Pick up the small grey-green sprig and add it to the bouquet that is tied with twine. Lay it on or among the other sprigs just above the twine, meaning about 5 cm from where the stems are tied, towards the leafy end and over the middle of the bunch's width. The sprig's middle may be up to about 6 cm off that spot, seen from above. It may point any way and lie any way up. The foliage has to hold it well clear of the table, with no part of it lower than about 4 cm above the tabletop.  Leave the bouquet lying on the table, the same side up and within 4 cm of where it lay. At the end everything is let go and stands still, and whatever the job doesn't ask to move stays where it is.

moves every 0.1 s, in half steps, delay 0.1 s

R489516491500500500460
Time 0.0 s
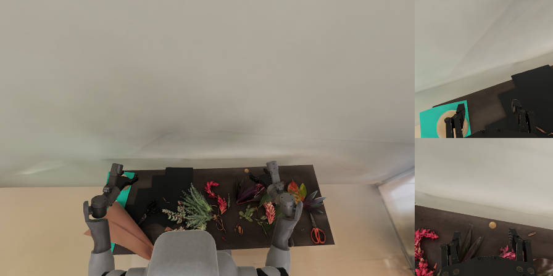C561 R568773356473558577595503531072e570764232 L406777353519560578597499477072e405763228

R478532482500500500460
R460556466498500500463
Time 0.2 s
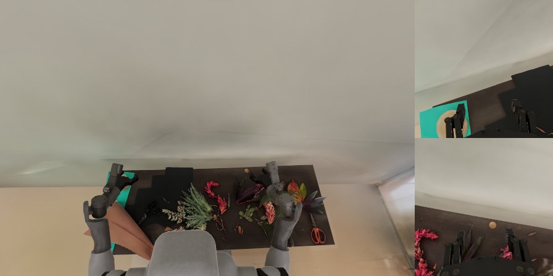C561 R567775356473557577595503530052e569765231 L406777353519560578597499477072e405763228

R451568457498500500482
R440582448488506499493
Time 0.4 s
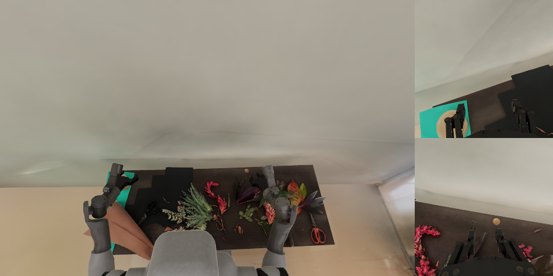C561 R563780352474557578595503530028e564765226 L406777353519560578597499477072e405763228

R438586442478514498500
R432584441474516501500
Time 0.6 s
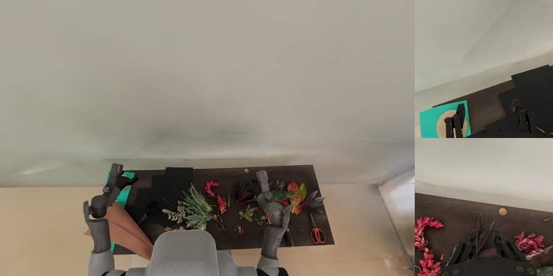C561 R558789347478562575596503526025e558765221 L406777353519560578597499477072e405763228

R432584443472516501500e446494467
R434588448472516503500e450494479
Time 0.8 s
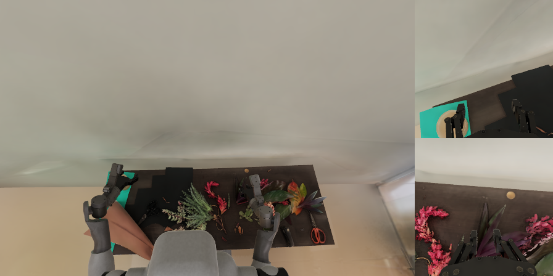C561 R552798342483569570598505519025e552765217 L406777353519560578597499477072e405763228

R435592452472516505500
R444592462472516505500
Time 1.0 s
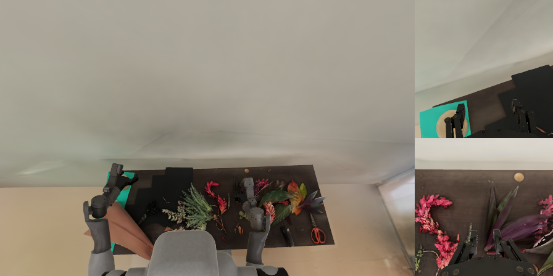C561 R546806337487575565599507513025e546764215 L406777353519560578597499477072e405763228

R453584473476514504500
R469560487486508503500e489502507
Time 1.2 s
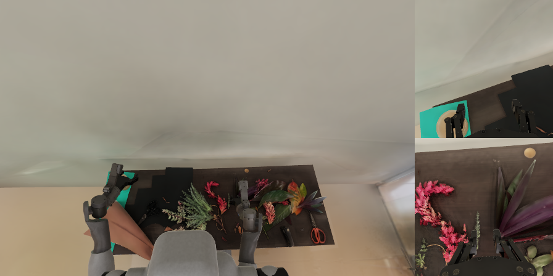C561 R542815333489581558599509506025e540764215 L406777353519560578597499477072e405763228

R477546494494504503500e514502503
R494524497
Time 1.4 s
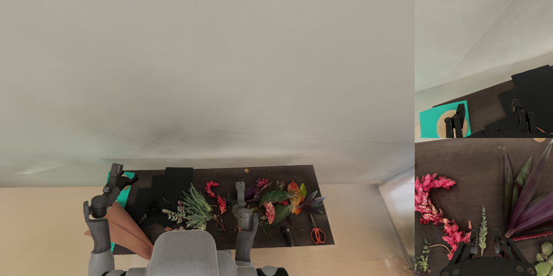C561 R538821332490583555599511503025e539764216 L406777353519560578597499477072e405763228

R496510498
hold
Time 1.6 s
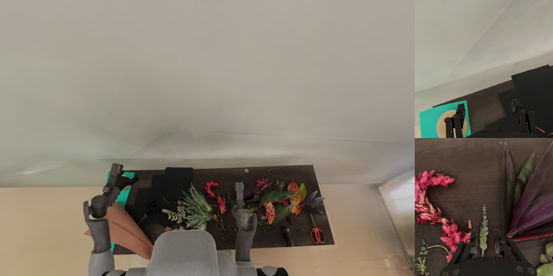C561 R538823332490583555599510503025e540764216 L406777353519560578597499477072e405763228

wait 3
R498504502
R498508504
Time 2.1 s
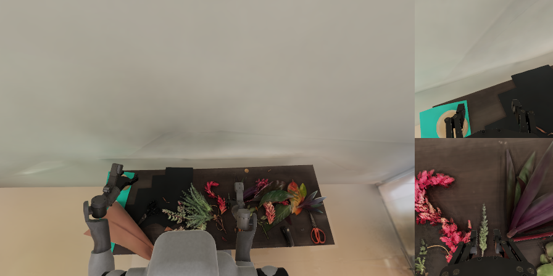C561 R538823332490583555599510503025e540764216 L406777353519560578597499477072e405763228

R497510506
R497508508e531504507
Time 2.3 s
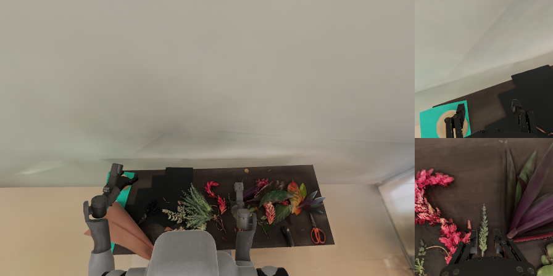C561 R538824332490583555599510503025e540764216 L406777353519560578597499477072e405763228

R497508508e537506506
R501510506
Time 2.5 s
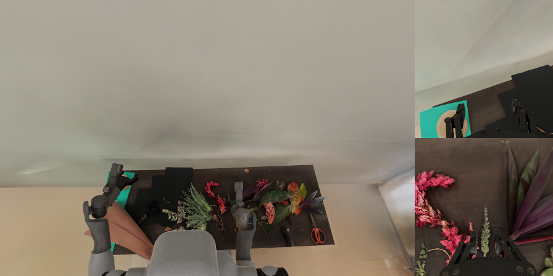C561 R537825333490583555599511502025e543765217 L406777353519560578597499477072e405763228

R497510506
R499510506
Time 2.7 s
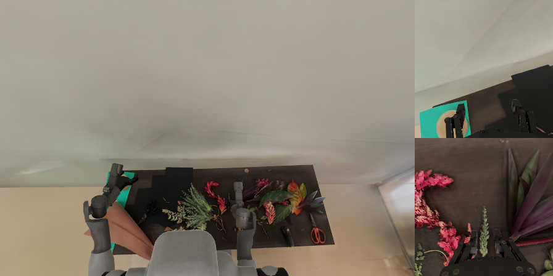C561 R537826334490583555599510503025e545765218 L406777353519560578597499477072e405763228

R499510506e529502507
R498512504e535502506
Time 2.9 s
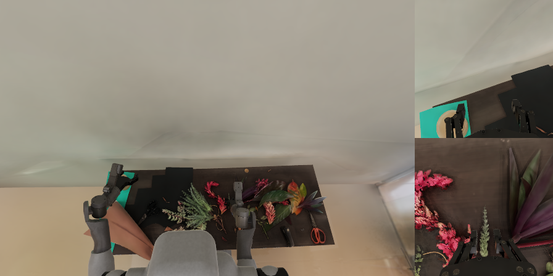C561 R537827334490583555599511502025e545765218 L406777353519560578597499477072e405763228

R502512504
R498512504
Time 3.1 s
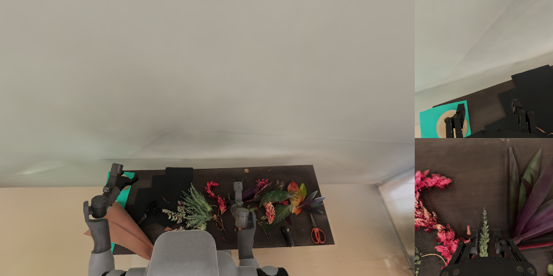C561 R537829334490583555599510503025e549765219 L406777353519560578597499477072e405763228

R500510504
R498510502e527500505
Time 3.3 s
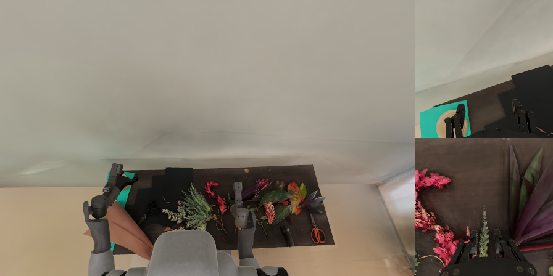C561 R537830335490583555599510503025e549765219 L406777353519560578597499477072e405763228

R498510502e531500507
R502512502
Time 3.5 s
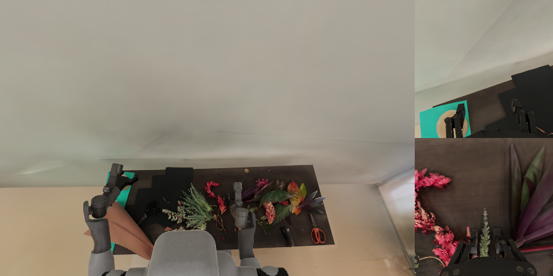C561 R537831335490583555599511502025e551765219 L406777353519560578597499477072e405763228

R500512502
R500500500
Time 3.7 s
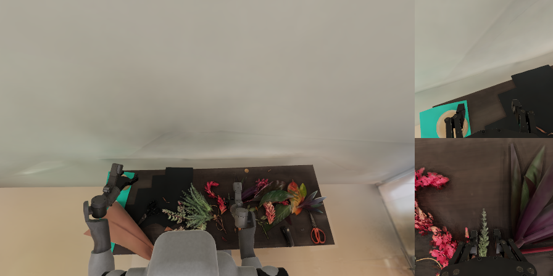C561 R537831336490583555599510503024e553765220 L406777353519560578597499477072e405763228

R500500500
hold
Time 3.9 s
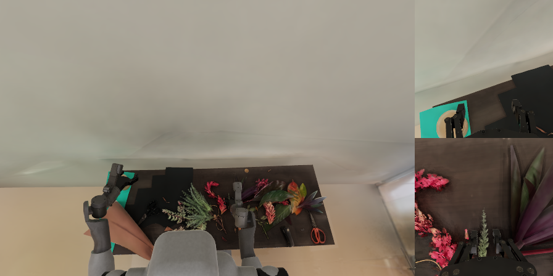C561 R537831335490583555599510503024e553766220 L406777353519560578597499477072e405763228

hold
R500502500502500500476
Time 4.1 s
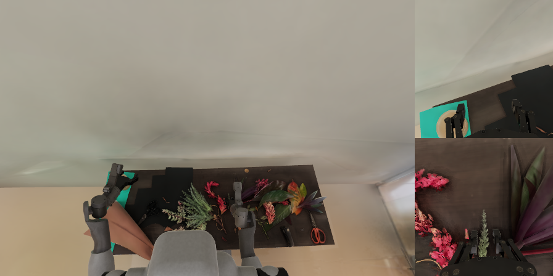C561 R537831336490583555599510503024e553766220 L406777353519560578597499477072e405763228

R500502500502500500476
R500502498500500500487
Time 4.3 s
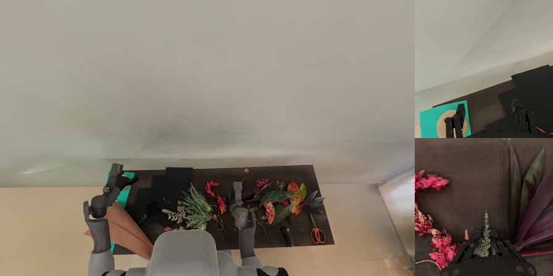C561 R537831336490583555599510503014e553766220 L406777353519560578597499477072e405763228

R500500498500500500488e510500501
R500500498500500500488e510500501
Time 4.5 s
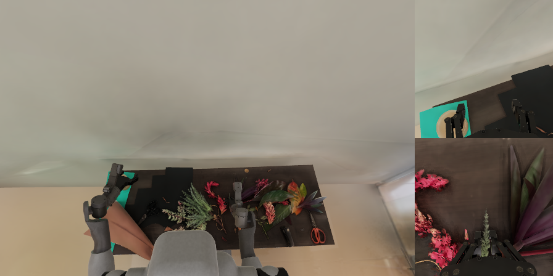C561 R537832336490583555599510503013e553765220 L406777353519560578597499477072e405763228

R500500500500500500489
hold
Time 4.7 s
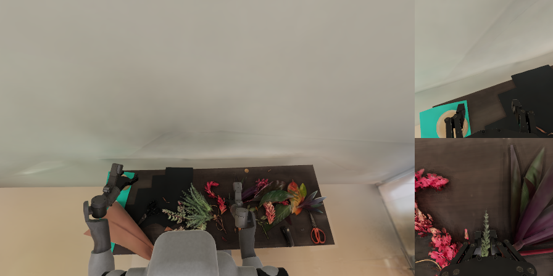C561 R537832336490583555599510503013e554765220 L406777353519560578597499477072e405763228

hold
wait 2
R496476498
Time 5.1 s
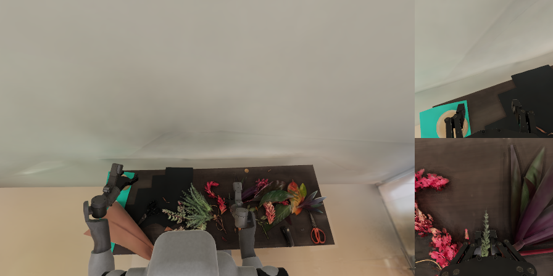C561 R537832336490583555599510503012e554765220 L406777353519560578597499477072e405763228

R491452495
R477428494512484499490
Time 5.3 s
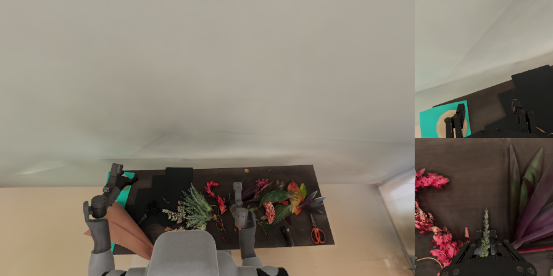C561 R537829335490583555599510503012e554765219 L406777353519560578597499477072e405763228

R469420489522468498490e581480469
R462418478528456497490e609466465
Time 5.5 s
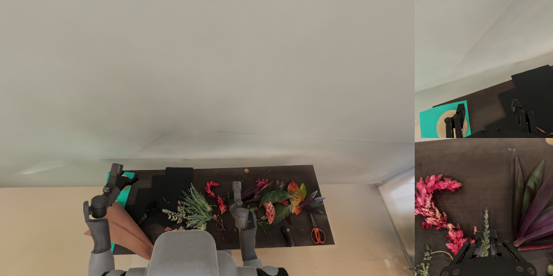C561 R534822335486580558599510510012e558764217 L406777353519560578597499477072e405763228

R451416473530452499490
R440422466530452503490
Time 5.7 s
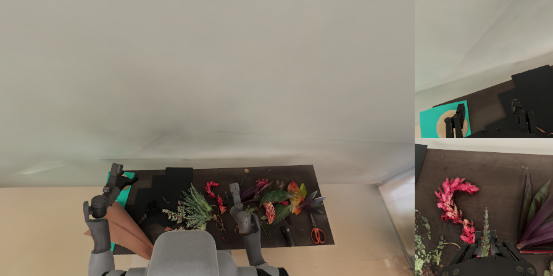C561 R530813333477574564596507526006e569761214 L406777353519560578597499477072e405763228

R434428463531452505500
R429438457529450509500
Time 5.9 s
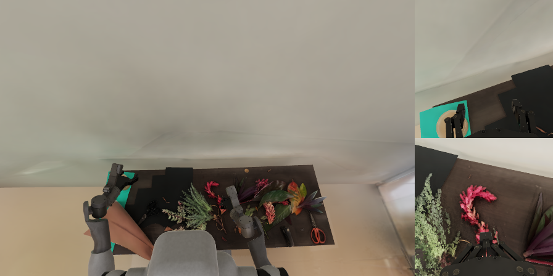C561 R524805330465565567590505543000e578756211 L406777353519560578597499477072e405763228

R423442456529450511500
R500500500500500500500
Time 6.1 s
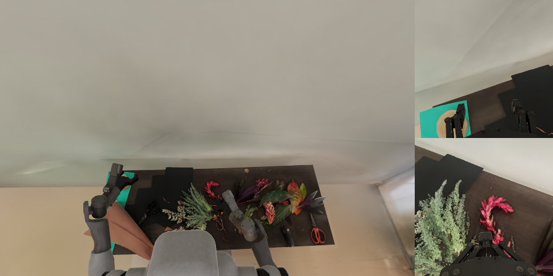C561 R516798326450556566581503559000e584752211 L406777353519560578597499477072e405763228

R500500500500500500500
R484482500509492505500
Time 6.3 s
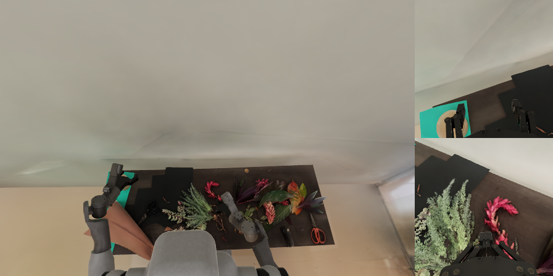C561 R516798325450557566580503559000e586751211 L406777353519560578597499477072e405763228

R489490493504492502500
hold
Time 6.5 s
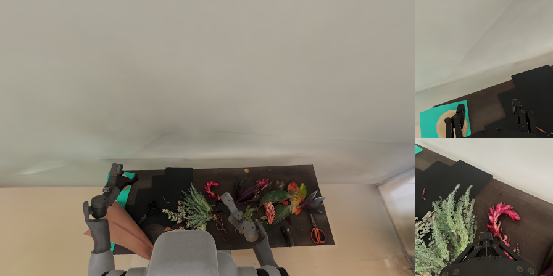C561 R514797325447554565579502562000e587751211 L406777353519560578597499477072e405763228

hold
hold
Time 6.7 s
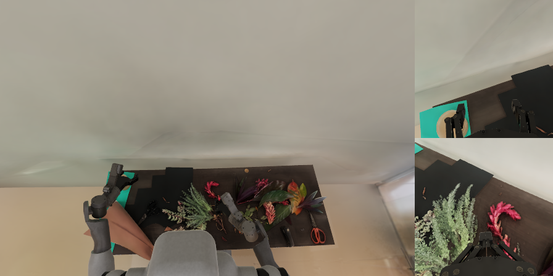C561 R514797325447554565578502562000e587751211 L406777353519560578597499477072e405763228

hold
R520506498495500494526
R540512498489502489526
R568528497480506482520
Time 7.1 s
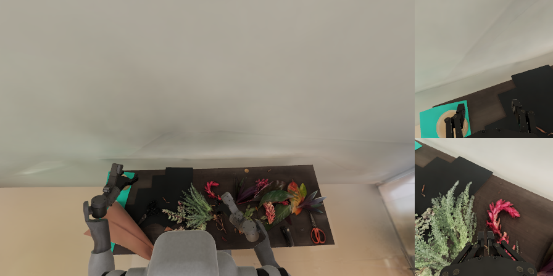C561 R517798324448557564579502562013e588750211 L406777353519560578597499477072e405763228

R582538496474508479500
R588556497471508477500
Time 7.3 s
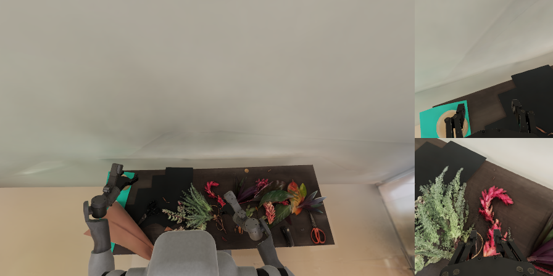C561 R524802323454566559580502560025e590749212 L406777353519560578597499477072e405763228

R586570497469508475500
R568580499471508477500
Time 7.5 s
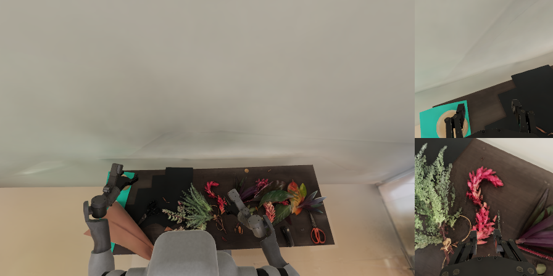C561 R532808322462576552582502558025e592749215 L406777353519560578597499477072e405763228

R545578503476506480500
R521564506485504488500
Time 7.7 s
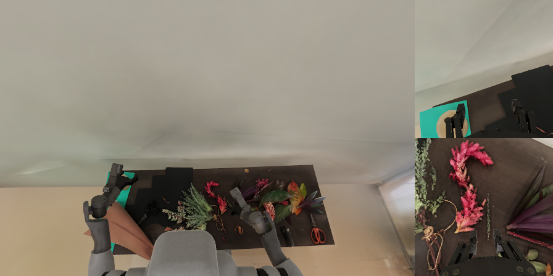C561 R539816322469584545583501555025e592750219 L406777353519560578597499477072e405763228

R507546509496502496500
R501524506
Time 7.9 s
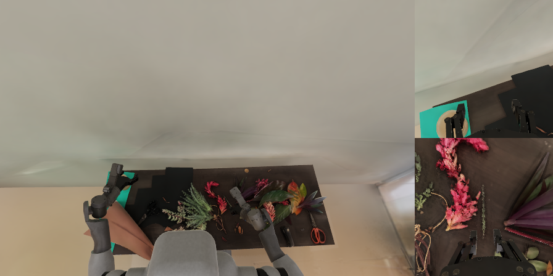C561 R540822323472586542584501554025e591752223 L406777353519560578597499477072e405763228

R502510502
hold
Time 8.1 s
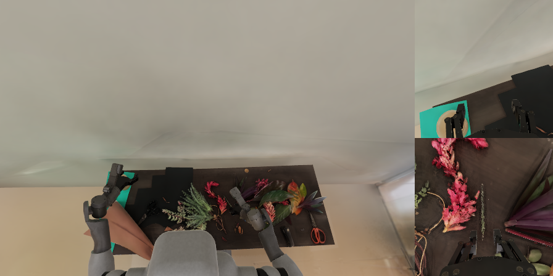C561 R541824323472587542584501554025e591752223 L406777353519560578597499477072e405763228

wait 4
R498504502
R496508502
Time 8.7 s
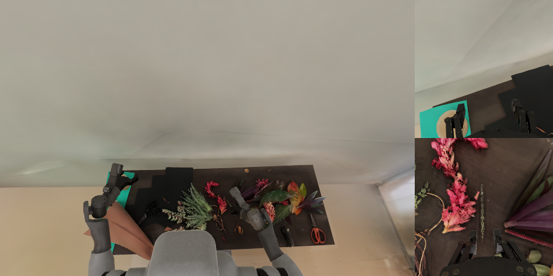C561 R541824323472586542584501554025e591752223 L406777353519560578597499477072e405763228

R494510503500504500500
R494512505
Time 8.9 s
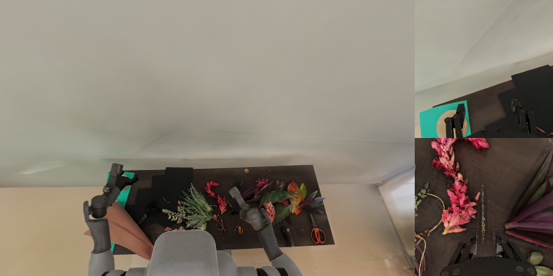C561 R540825323473586542584501554025e590753223 L406777353519560578597499477072e405763228

R494512503
R496510504500504498500
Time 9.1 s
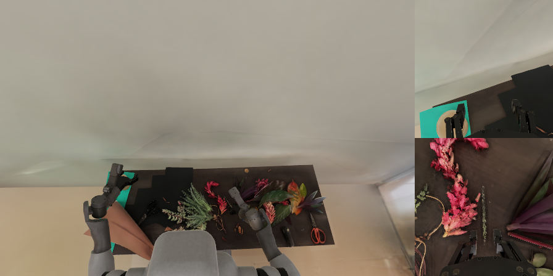C561 R539826324473586542585501553025e589754223 L406777353519560578597499477072e405763228

R496510504
R494512503500504500500
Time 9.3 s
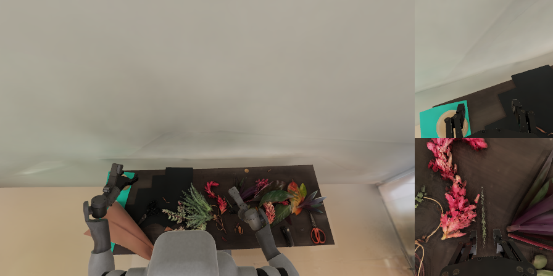C561 R539827324474587543586500552025e588755224 L406777353519560578597499477072e405763228

R498512504
R498510502
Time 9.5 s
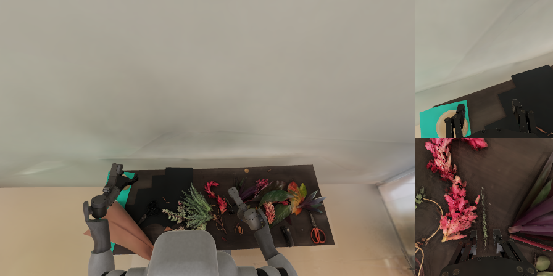C561 R539828324474587543586500551025e587755224 L406777353519560578597499477072e405763228

R500510504e505498510
R498512504e505498510
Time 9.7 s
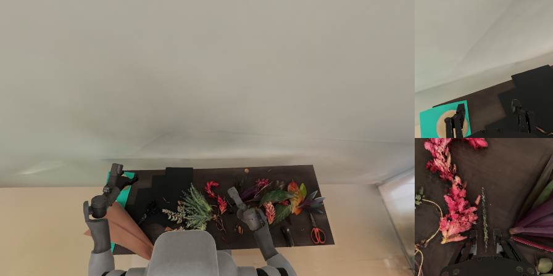C561 R538829325474586543586500550025e586756224 L406777353519560578597499477072e405763228

R500512504
R500512502
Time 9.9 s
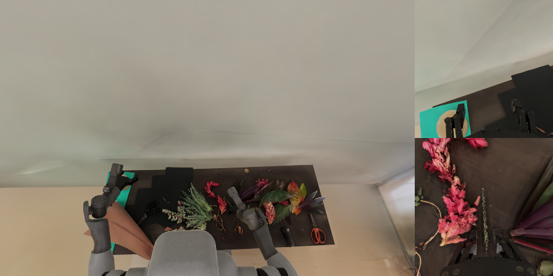C561 R538830325475586543586500551025e587756225 L406777353519560578597499477072e405763228

R500512502
R498512502
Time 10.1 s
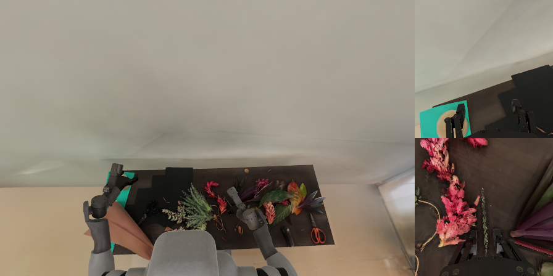C561 R538832325475587543586500551025e587756225 L406777353519560578597499477072e405763228

R500512502
R502516498
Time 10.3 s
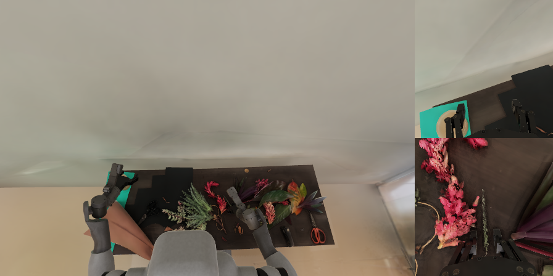C561 R538832326474586544586500551025e586756226 L406777353519560578597499477072e405763228

R500500500500500500500
R500500500
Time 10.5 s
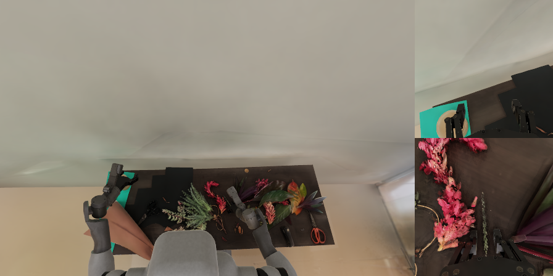C561 R537832327474586545586500551025e586756226 L406777353519560578597499477072e405763228

hold
hold
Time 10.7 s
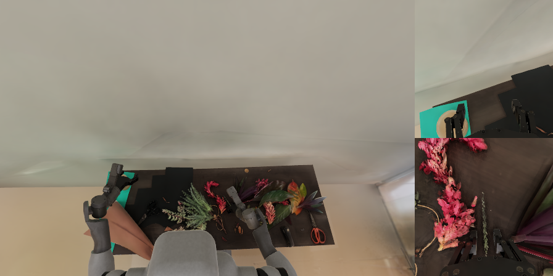C561 R537832327474586544586500551025e586756226 L406777353519560578597499477072e405763228

R502500498500500500475
R502500498500500500475
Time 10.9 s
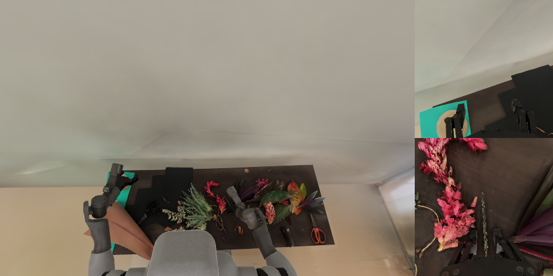C561 R537832327474586544586500551020e586756226 L406777353519560578597499477072e405763228

R500500498500500500485
R500500500500500500494
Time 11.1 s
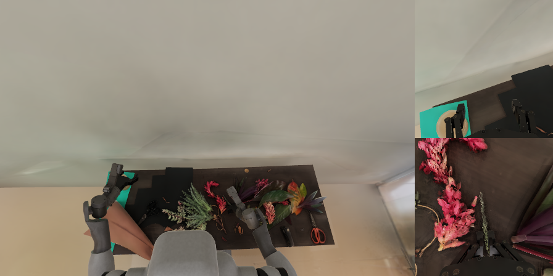C561 R537832327474586544586500551007e586756226 L406777353519560578597499477072e405763228

R500500500500500500494
R500500500500500500494
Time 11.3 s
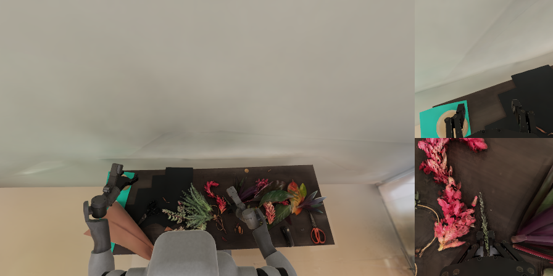C561 R537832327474586544586500551007e586756226 L406777353519560578597499477072e405763228

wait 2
R500476500
R500452500
R490418499511494507494
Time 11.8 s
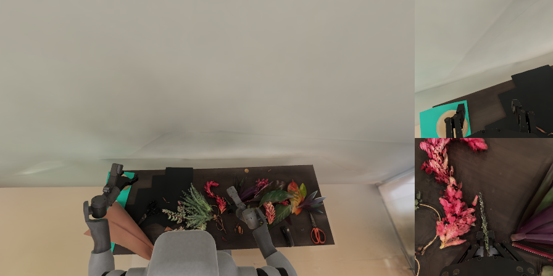C561 R537830326474586544586500551007e587756226 L406777353519560578597499477072e405763228

R479400496521488512494
R458394484530482519494
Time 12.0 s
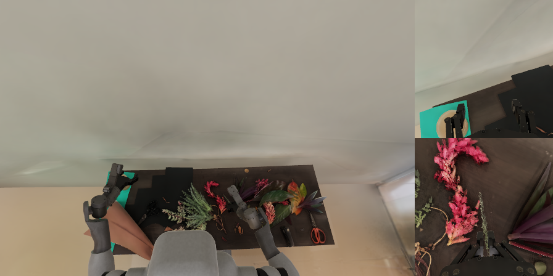C561 R536821327470583547585500553007e589754223 L406777353519560578597499477072e405763228

R437394476535478525494
R418414462533476527494
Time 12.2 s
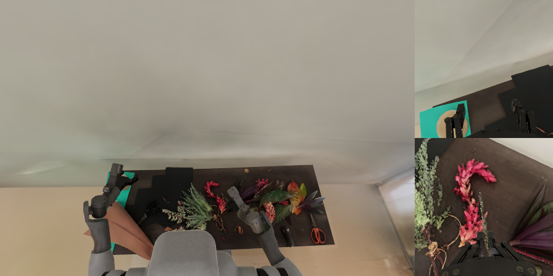C561 R531809326461574555581499559007e592750218 L406777353519560578597499477072e405763228

R403430458531476529494
R401460456527478527494
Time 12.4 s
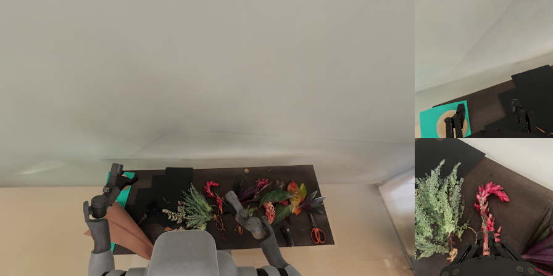C561 R522800323449562560576499565007e594746214 L406777353519560578597499477072e405763228

R407480457523480526494
R430504467512488517494
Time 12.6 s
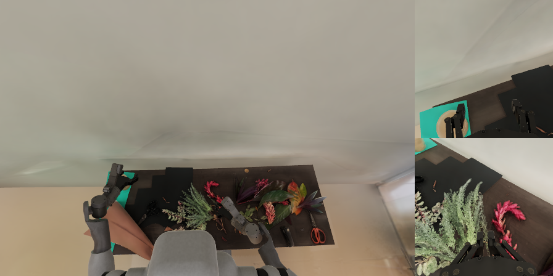C561 R512796319439550561570499571007e593746211 L406777353519560578597499477072e405763228

R451516477505494508494e473516491
R475510491
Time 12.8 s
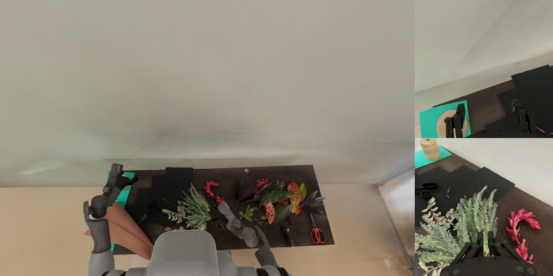C561 R506797316434545560568500574007e592746210 L406777353519560578597499477072e405763228

R490502499
hold
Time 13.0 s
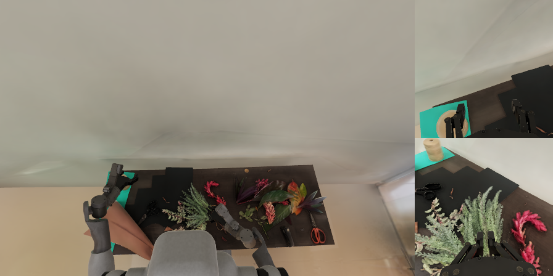C561 R504797315434544560567500574007e590748209 L406777353519560578597499477072e405763228

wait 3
R498506500
R496514500
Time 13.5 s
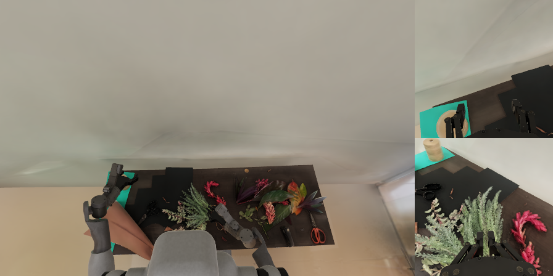C561 R503798315434544560567500574007e590748209 L406777353519560578597499477072e405763228

R496524500
R496532502
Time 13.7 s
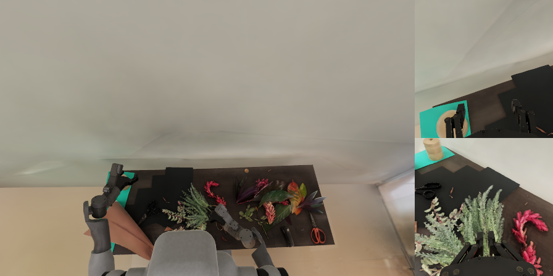C561 R503799315434544560567500574007e589748209 L406777353519560578597499477072e405763228

R498538502
R498540500
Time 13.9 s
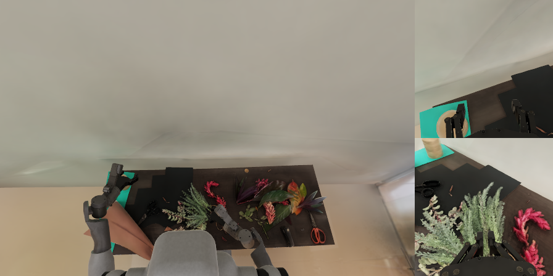C561 R503803315434544560567500574007e588749210 L406777353519560578597499477072e405763228

R500538500
R500534500
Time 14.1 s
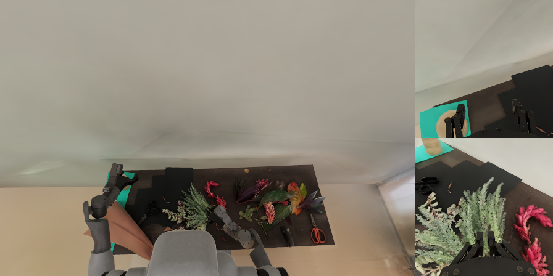C561 R503807315434544560567500574007e587750211 L406777353519560578597499477072e405763228

R500524502
R500518500
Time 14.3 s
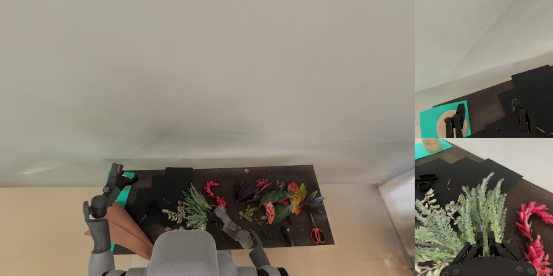C561 R503810315434544560567500574007e586751211 L406777353519560578597499477072e405763228

R500508500
hold
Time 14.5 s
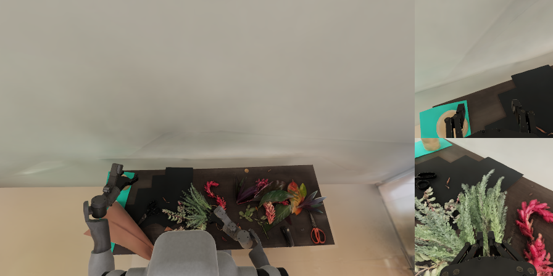C561 R503811315434544560567500574007e586752211 L406777353519560578597499477072e405763228

hold
hold
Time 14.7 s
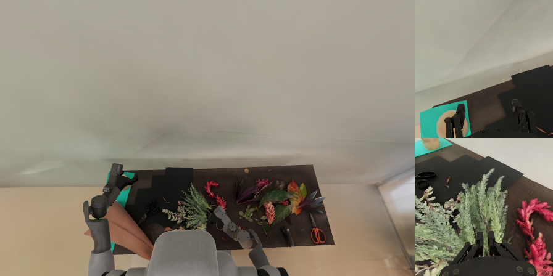C561 R503811315434544560567500574007e586752211 L406777353519560578597499477072e405763228

R498500500500500500514
R498500500500500500514
R500500502500500500512
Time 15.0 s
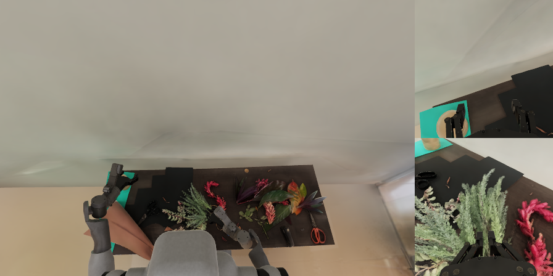C561 R503811315434544560567500574013e586752211 L406777353519560578597499477072e405763228

hold
hold
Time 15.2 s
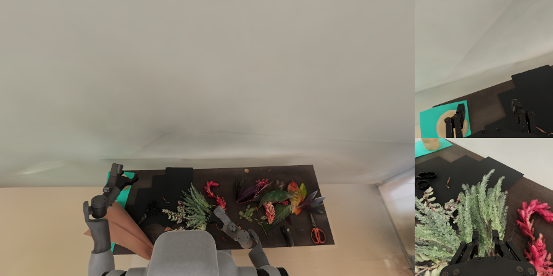C561 R502811315433544560567500574020e586752211 L406777353519560578597499477072e405763228

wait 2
R504482496
R507462493
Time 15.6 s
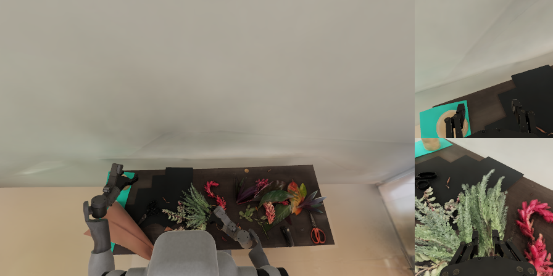C561 R503811315434544560567500574020e586751211 L406777353519560578597499477072e405763228

R520436482
R531424471
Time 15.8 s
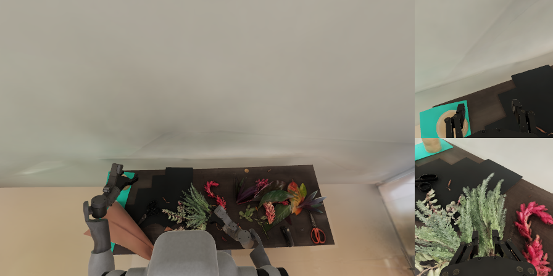C561 R504806315433544560567500574020e588749210 L406777353519560578597499477072e405763228

R537426464
R536432462
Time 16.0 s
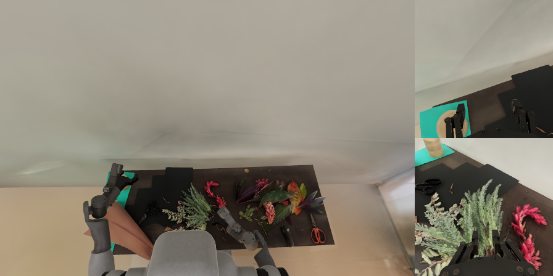C561 R507799312433544560567500574020e592744207 L406777353519560578597499477072e405763228

R529450471
R522464478
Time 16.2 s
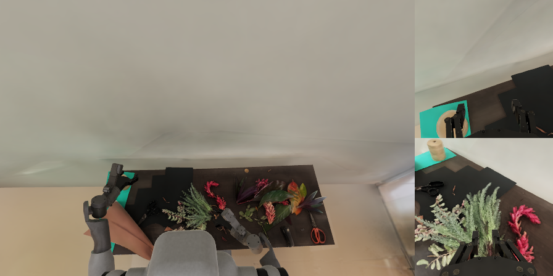C561 R510792309433544560567500574020e596739204 L406777353519560578597499477072e405763228

R513482487
R503492494
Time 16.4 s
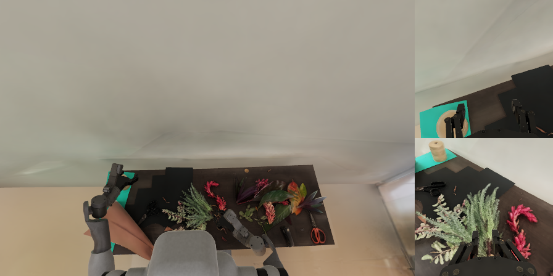C561 R512789307434544560567500574020e597735202 L406777353519560578597499477072e405763228

hold
hold
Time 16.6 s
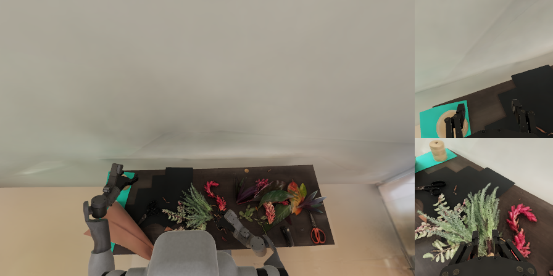C561 R513789306434544560567500574020e598734201 L406777353519560578597499477072e405763228

hold
hold
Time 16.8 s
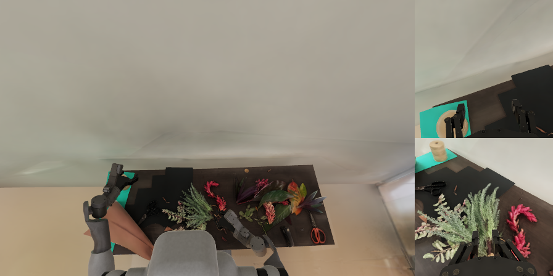C561 R513789306434544560567500574020e598734201 L406777353519560578597499477072e405763228

hold
hold
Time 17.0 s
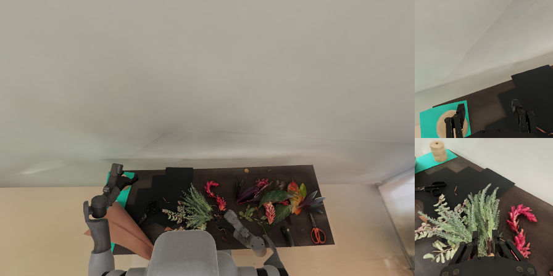C561 R512789306434544560567500574020e598734201 L406777353519560578597499477072e405763228

hold
hold
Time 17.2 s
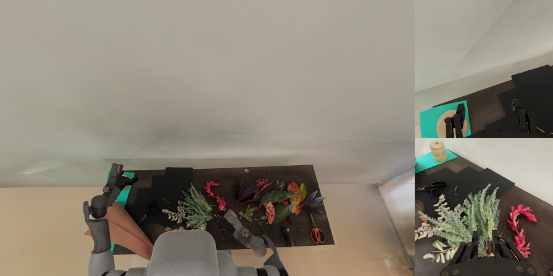C561 R512789306434544560567500574020e598734201 L406777353519560578597499477072e405763228

hold
hold
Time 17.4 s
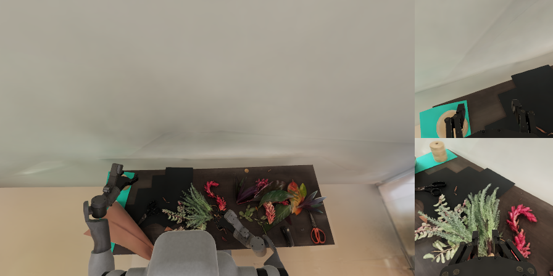C561 R512789306434544560567500574020e598734201 L406777353519560578597499477072e405763228

hold
hold
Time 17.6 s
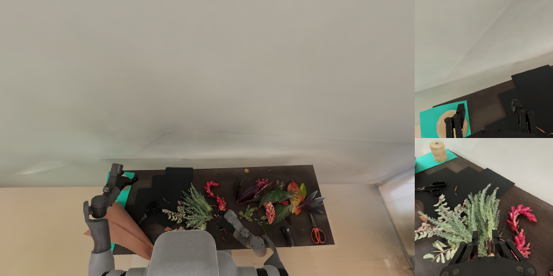C561 R512789306434544560567500574020e598734201 L406777353519560578597499477072e405763228

done
